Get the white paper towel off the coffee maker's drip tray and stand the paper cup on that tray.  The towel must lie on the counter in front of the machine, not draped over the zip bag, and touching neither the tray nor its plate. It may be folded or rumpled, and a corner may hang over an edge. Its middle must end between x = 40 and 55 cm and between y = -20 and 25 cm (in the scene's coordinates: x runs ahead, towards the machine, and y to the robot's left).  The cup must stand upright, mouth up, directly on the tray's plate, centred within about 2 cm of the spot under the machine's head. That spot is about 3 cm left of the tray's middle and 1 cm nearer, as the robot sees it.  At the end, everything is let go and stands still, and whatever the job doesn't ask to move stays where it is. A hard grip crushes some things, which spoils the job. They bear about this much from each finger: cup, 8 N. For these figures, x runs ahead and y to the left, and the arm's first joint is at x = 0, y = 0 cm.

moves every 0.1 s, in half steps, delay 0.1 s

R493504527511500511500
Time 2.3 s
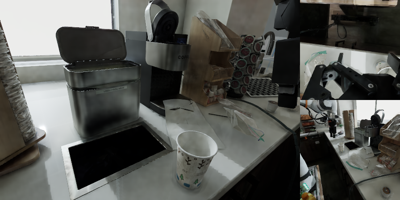C525 R566524307527596493424516437088e647434250

R486508551522500523500
R485510573532500533500
R494508585538500536500
R502504588539500537500
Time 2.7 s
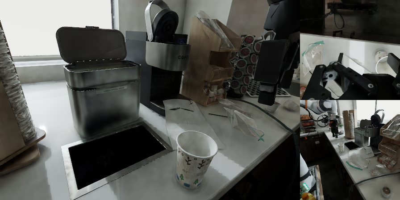C525 R561526314515599502422513438088e649434248

R504502586542500537500
R504502586542500537500
R504504586542500537500
R502504585542500537500
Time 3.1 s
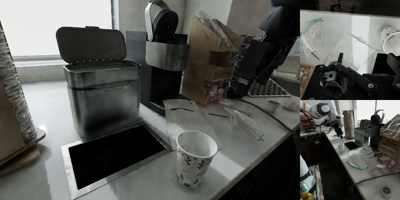C525 R558528327495598521419509441088e653436243

R502504585542500537500
R504504581539500534500
R505504571535500530500
R505502559530500524500
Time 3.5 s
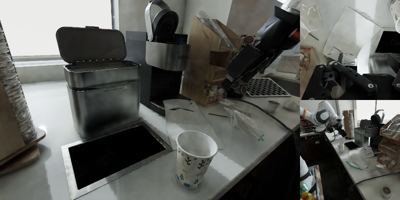C525 R555529338478590537418504442088e654437240

R507500541520500514500
R503500534515502513500
R500498531514502511500
R497500531514502511500
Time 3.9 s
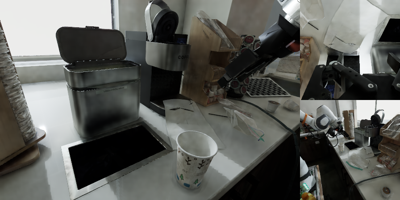C525 R555529345469582547418502442088e653436240

R498504530511502509500
R497504525511502509500
R497504525510502507500
R497504525510502507500
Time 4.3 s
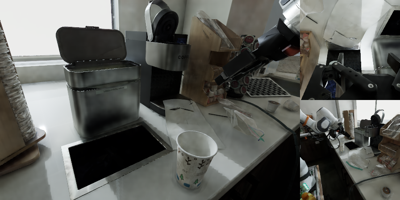C525 R554529349463577553418500443088e650436242

R498504521508502506500
R498504516507502504500
R500502508
R500500506
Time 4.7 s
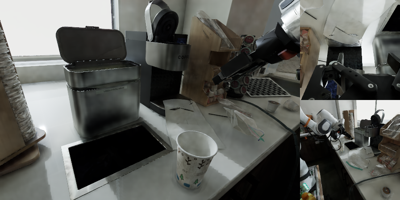C525 R554530352461574555418500443088e647435243

R501498504
R501498504
R503500503
hold
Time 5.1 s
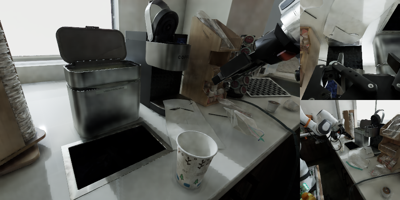C525 R554530352461573556418500443088e646435243

hold
hold
hold
hold
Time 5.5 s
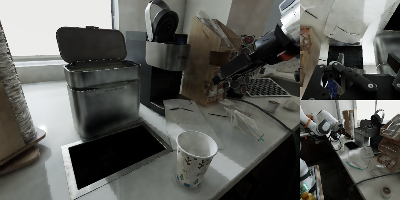C525 R554530352461573557418500443088e645435243

R494528506489502494500
R487558510479502487500
R484574513472504483500
R474586520468504481500
R467592524465504479500
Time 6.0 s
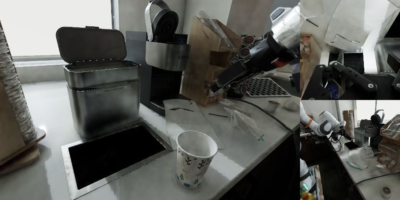C525 R554537352466579551417500445088e643434248

R467588524466504480500
R464592524465504479500
R463594525463506480500
R464588524466504480500
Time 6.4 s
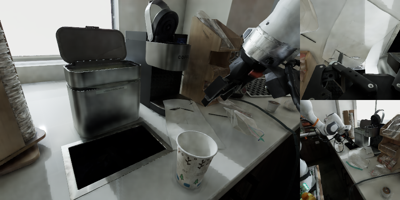C525 R552548354474588541416500446088e637433259

R464592524466504480500
R464596524465504479500
R467590521466504480500
R467594521468504481500
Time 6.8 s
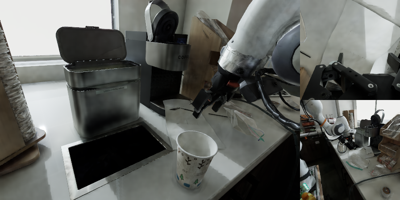C525 R549562356485596525414500449088e629435276

R467598521468504481500
R474578517475502486500
R479576515483502489500
R483578514490500493500
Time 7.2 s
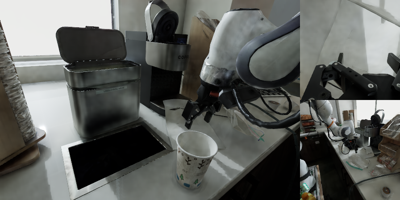C525 R546574358492599513413499450088e623440291

R491566508494500494500
R493554507496500496500
R496538501497496497500
R497526497500494497500
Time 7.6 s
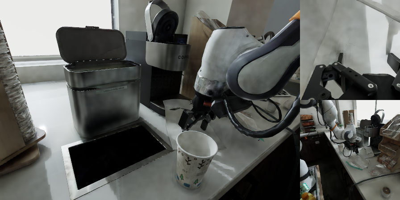C525 R546583359494599509413499451088e620444298

R509516480500482497500
R521516465500470497500
R537516444497456497500
R553514425497448497500
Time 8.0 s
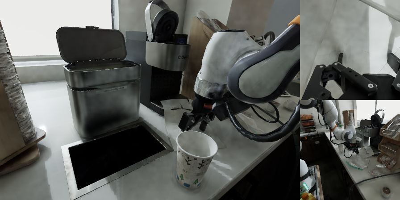C525 R545584359493599510417500444088e620444298

R566516407496448496500
R574516396494452494500
R578516386493460493500
R580516382493468493500
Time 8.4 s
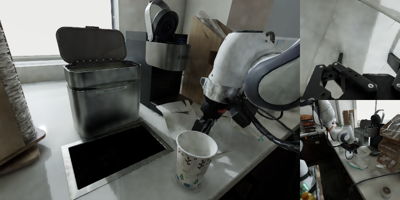C525 R550584351490599510433500426088e623441294

R577504387494474494500
R574492393496478493500
R563452418496484493500
R550414445497490494500
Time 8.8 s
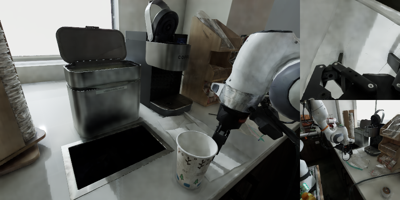C525 R557584337490599506442499419088e626437283

R541374459501496496500
R536344462503500497500
R534332449
R536328442501502501500
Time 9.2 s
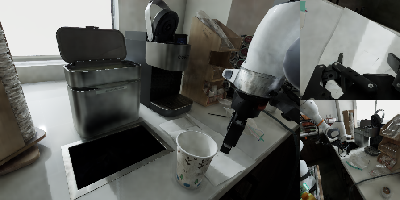C525 R561570333492600506442500418088e631434264

R530374451
R523422461
R514466469496496504500
R507492473493494504500
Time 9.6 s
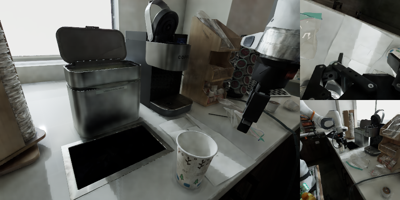C525 R565552330493599510440504420088e640435244

R500498477491494503500
R496498479491494506500
R494494483493496504500
R496494487
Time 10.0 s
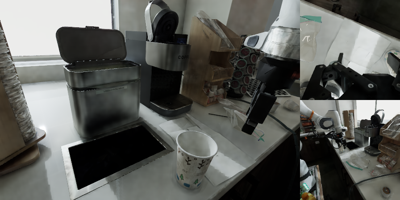C525 R566552328493599507441502419088e641435242

R499494493
R499496496
hold
hold
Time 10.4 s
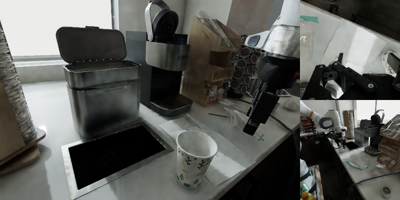C525 R566551326491599506442500418088e642435242

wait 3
Re500500500
R501502499e500500500
R503504494501502496500e501500501
R503508489501504493500e503498506
R504510484501506490500e506498509
R506512483503508489500e508498511
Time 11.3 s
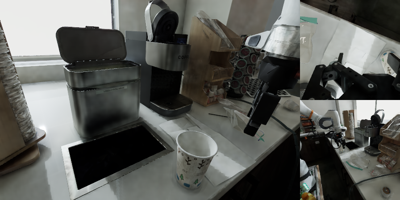C525 R566551325492600505442500419088e642435242

R507514482506510486500e510496516
R510516482506512483500e510496518
R510520479507512482500e508494523
R510522479507512482500e508494528
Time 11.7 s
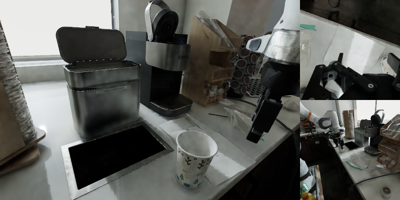C525 R566553322497600507439504421088e644435242

R510524479510514482500e507492533
R510526479511514480500e505492537
R510526479514514480500e504492538
R509526480517516480500e503492540
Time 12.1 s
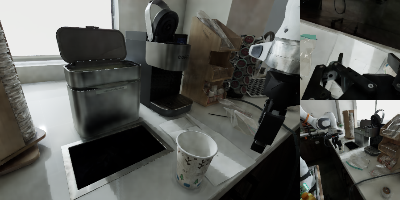C525 R569555317507599511435513426088e646435245

R507524482521516482500e500492540
R506524483524516485500e498492541
R504524484527514487500e496492541
R501522487530514487500e494494542
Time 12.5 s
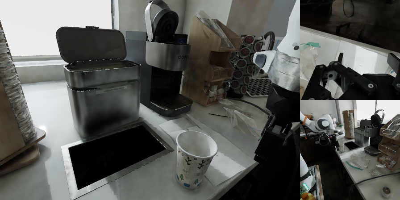C525 R570558313517596520431526433088e648434248

R500520489533514490500e491494542
R496520493535512493500e487494541
R492518494537510497500e484494541
R487518496538510502500e483494539
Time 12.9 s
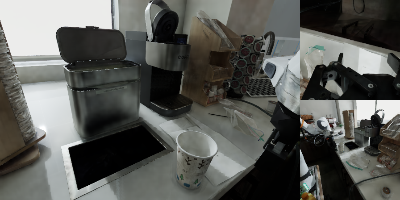C525 R571560311523591534428539443088e649433252

R482516496540508506500e481496538
R477514497540506512500e480496537
R473512496541504516500e479496535
R469510494539502520500e476496532
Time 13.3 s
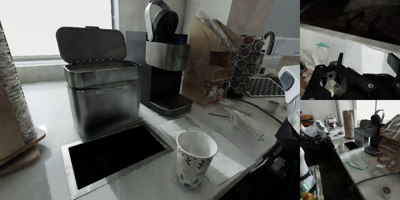C525 R570561310522584550424547455088e648433256

R463508491539500523500e473498530
R456506490537496526500e470498527
R453506487534494528500e467498527
R449506486531492531500e466498525
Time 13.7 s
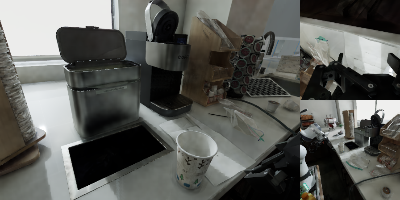C525 R566560309513574566418545464088e647433260

R448506481528492534500e465498521
R446506477525490534500e463498517
R445506473522488537500e463500514
R444506471520486537500e463500514
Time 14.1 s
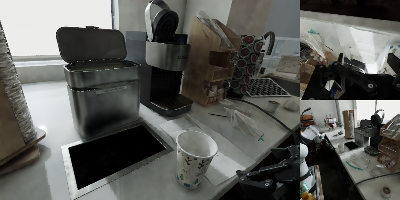C525 R559559306499565576412536468088e645433262

R445508467515484535500e463500511
R446508466513484535500e463500508
R448508464510484533500e465500507
R452508463508484531500e465500504
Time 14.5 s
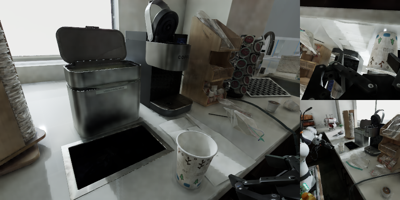C525 R552558302482557580409522465088e643433264

R455510463505484528500e466500503
R458510463504484527500e467500501
R463512466501484524500e470500501
R466512469500486520500e472500500
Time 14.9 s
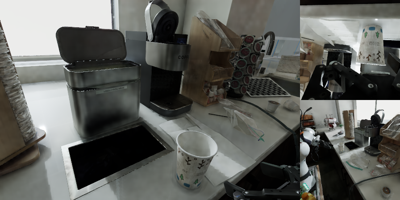C525 R546558297470551581409509460088e641433264

R473512473501486516500e473500498
R478512477501488513500e476500498
R483514483500490508500e477500497
R487516487500492503500e477500497
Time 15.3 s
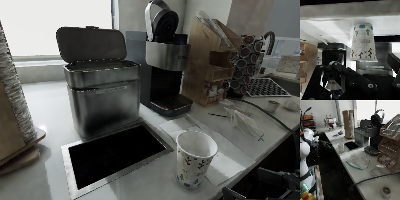C525 R543557294462548579410501456088e640433264

R490516490501494501500
R490516490500494500500
R490516490500494500500
R490516490500494500500
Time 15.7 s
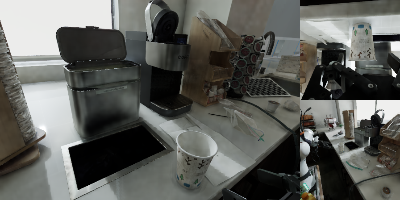C525 R543557294461547579410500456088e639433264

R492514491
R493512496
R494506497
R493502499
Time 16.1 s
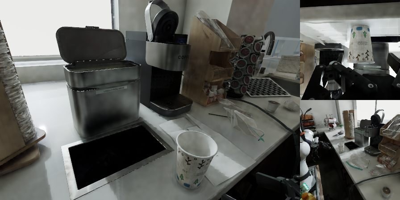C525 R543559293460546579411501454088e637433264

R494500497
R496500499
hold
hold
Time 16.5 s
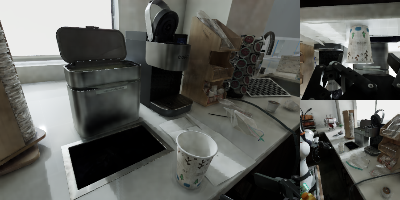C525 R542559293459547579411500454088e637433264

hold
hold
R486510523
R470522546
R469526551
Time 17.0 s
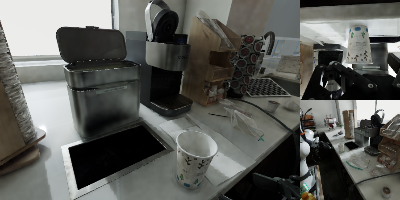C525 R541559293459547578411500454088e637433264

R463534565
R460536565
R466530554
R469524551
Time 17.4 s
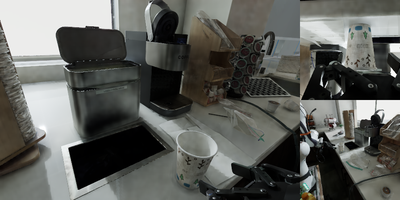C525 R536563303459547578412500453088e629434265

R473518544
R476514541
R484510530
R486508525
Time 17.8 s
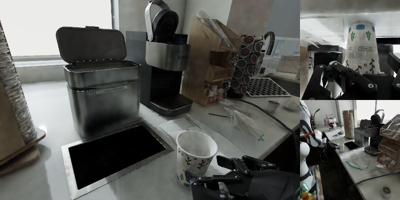C525 R532565309459547579411501454088e623435266

R487506521
R489506520
R490506521
R491506520
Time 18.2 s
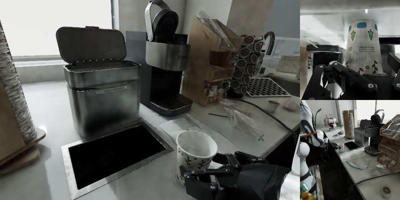C525 R531565313459547579411501454088e621435266

R490506518
R490504518
R493504513
R496504507
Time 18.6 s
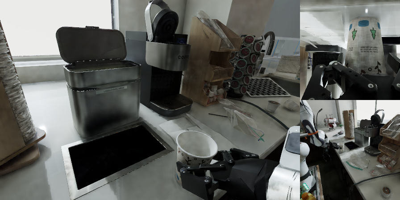C525 R529566315459547579411501454088e620436267

R497504503
hold
hold
hold
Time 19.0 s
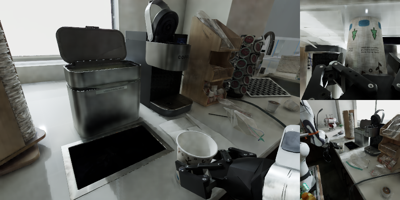C525 R529566316460547579411501454088e619436267

hold
hold
hold
R499500496
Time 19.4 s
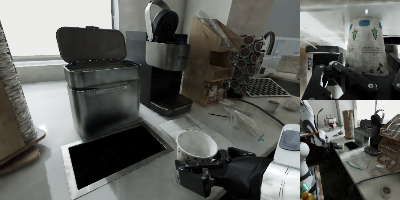C525 R529566316460547578411500454088e619436267

hold
hold
hold
hold
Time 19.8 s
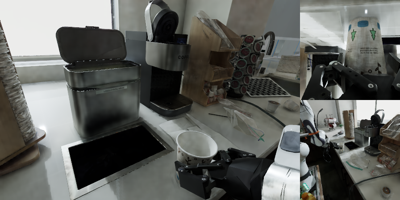C525 R529566316459547578411500454088e619436267

hold
R501498501500500500487
R501498501500500500487
R501498501500500500490
hold
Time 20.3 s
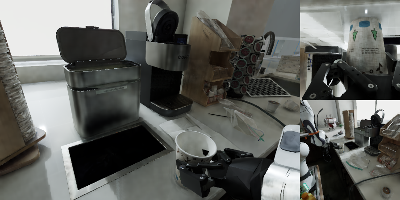C525 R529566316459547578411500454076e619436267

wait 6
R500478500
R500458500
R501436510
R503420520
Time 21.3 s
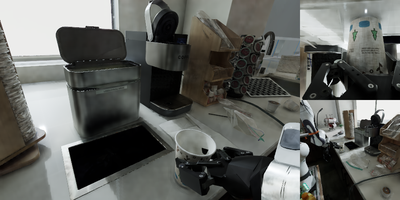C525 R528564316459547578411500453075e621436267

R505410537
R510404550
R512430538
R515456521
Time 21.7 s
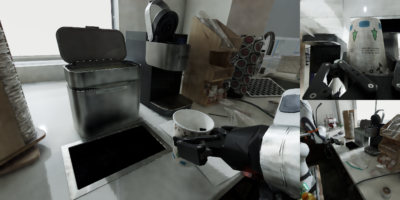C525 R526553322458545578412500453075e630434269

R513482504
R513498496
R514504494497502494500
R514504494497502494500
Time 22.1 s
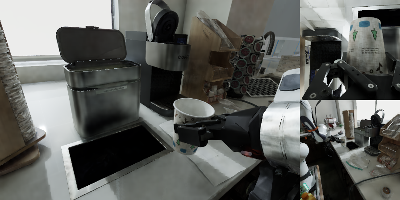C525 R527548324458545578412499453075e634433269

R511502494
R507498496
R503496497
R501496499
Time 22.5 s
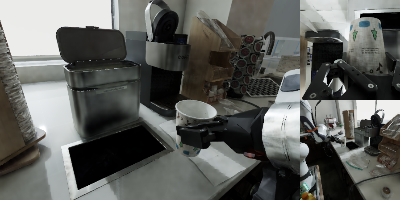C525 R528549324459547578411501454075e635433269

hold
hold
hold
hold
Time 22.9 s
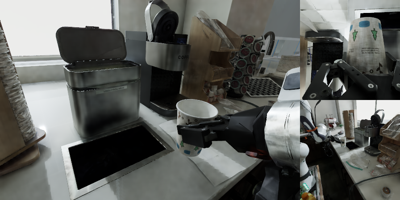C525 R528549323459547578412501453075e636433269

hold
R501502530500508500500
R504502561500514500500
R504502586501520501500
R498502575501516501500
R494506582501516499500
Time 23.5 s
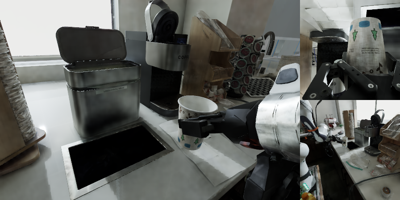C525 R530548330463547580409499459075e636433270

R491510588501518499500
R492514600501520499500
R490514581500516497500
R490516583500516497500
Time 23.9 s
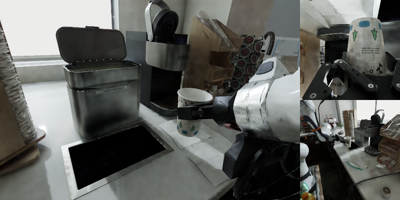C525 R532547341471547583406499467075e632434272

R490516586500518497500
R491516599499520499500
R488516579499516499500
R487518583500514497500
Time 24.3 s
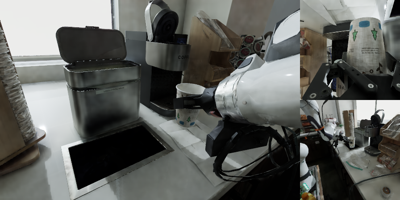C525 R533547351478547585403499475075e628434273

R488518588501516499500
R489520600501518499500
R487520581500514497500
R485522585499512499500
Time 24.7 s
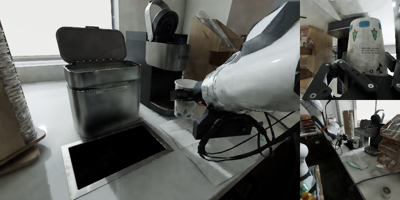C525 R534547364486547587401499484075e622436275

R484522589499512499500
R484522589499512499500
R482524599500510497500
R481528603501510499500
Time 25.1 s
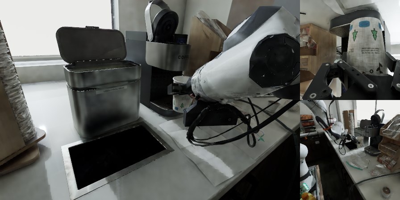C525 R534548375491547588400499491075e616438278

R480530593501508499500
R478532592500506497500
R475532586
R475532580500504497500
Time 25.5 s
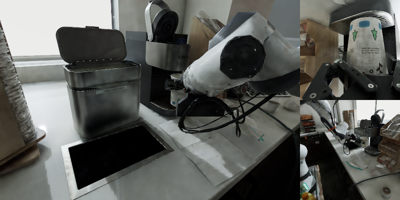C525 R534549388495547588400500495075e609442281

R478530569
R480532559
R481532549
R483532542
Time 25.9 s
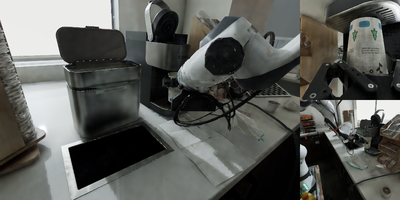C525 R533550396497547588400500497075e604445284

R484530538
R486528531
R487532527
R487536521
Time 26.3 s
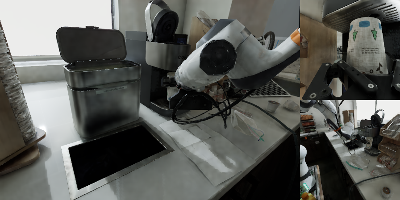C525 R532551400497547588400500497075e602447286

R487540521499502499500
R487538518
R487534515
R489530514
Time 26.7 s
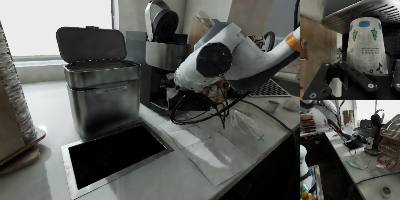C525 R532552401498547588400500497075e601448287

R490528513
R491526511
R491524508
R491518506
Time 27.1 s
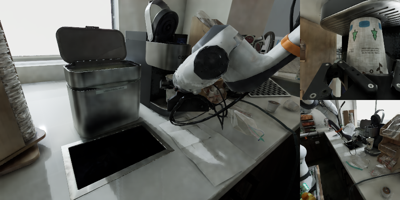C525 R531554402498547588400501497075e599449287

R493510501
R496504499
R499502496
R501502496
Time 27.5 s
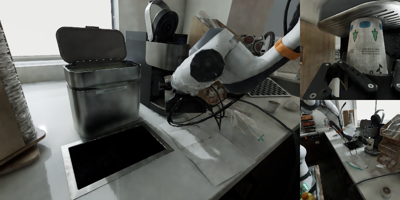C525 R530556404498547588400501498075e597451289

R501502496
R501502496
R501502496
R503502497
R503502497
R503500497
R503500497
R504500499500500500513
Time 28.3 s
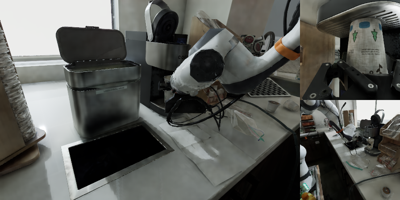C525 R530556403498547588400500498075e597451289

R504500499500500500514
R504500499500500500510
R501496501
R500492503
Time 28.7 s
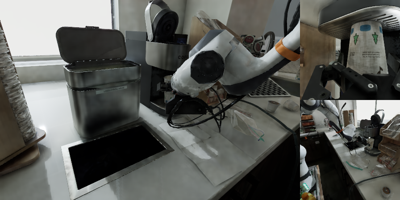C525 R530557403498548588400501498089e597451289

R500492503
R500492503
R500492503
R500492503
R500492503
R500492503
R499492487
R500494472
R502494459
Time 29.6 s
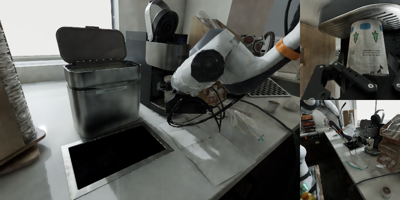C525 R530556403498548588400500498088e598450288

R503496446
R506486438
R509476432
R512452421
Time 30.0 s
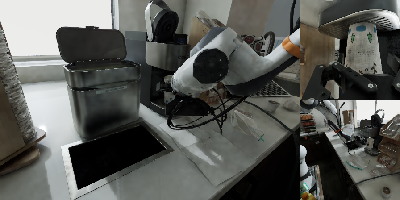C525 R529555398497548588400500497088e600448286

R515432412
R519418403
R523412398
R526438421
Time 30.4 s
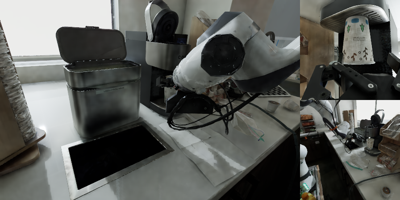C525 R528546388496546589400498497088e607443281

R526468446497502494500
R526494469497502494500
R523508483496502493500
R518510487499502493500
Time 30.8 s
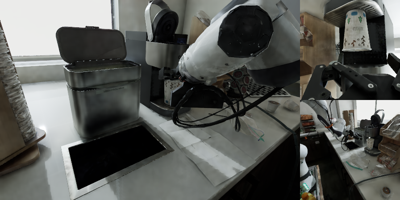C525 R529539381495546589400497496088e615439278

R514508489499502493500
R510504490
R506500492
R501498493
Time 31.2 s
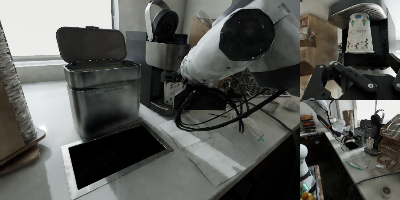C525 R531540380497547588400500497088e615439278

R500498497
hold
hold
hold
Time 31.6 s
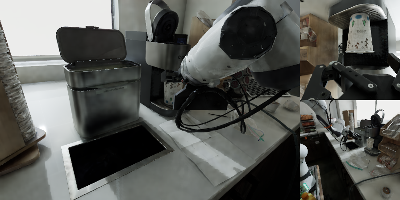C525 R531540379498547588400501497088e615438278

hold
hold
hold
hold
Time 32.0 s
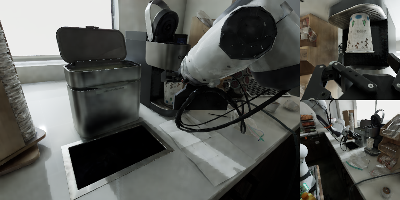C525 R531540379498547588400501497088e615438278

hold
hold
hold
hold
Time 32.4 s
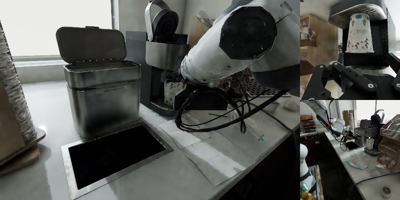C525 R531540379498547588400501497088e615438278

hold
hold
hold
hold
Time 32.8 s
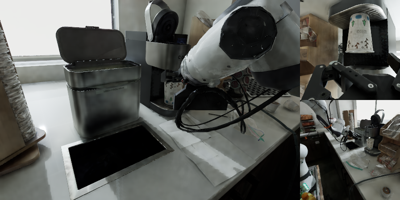C525 R531540379498547588400501497088e615438278

done
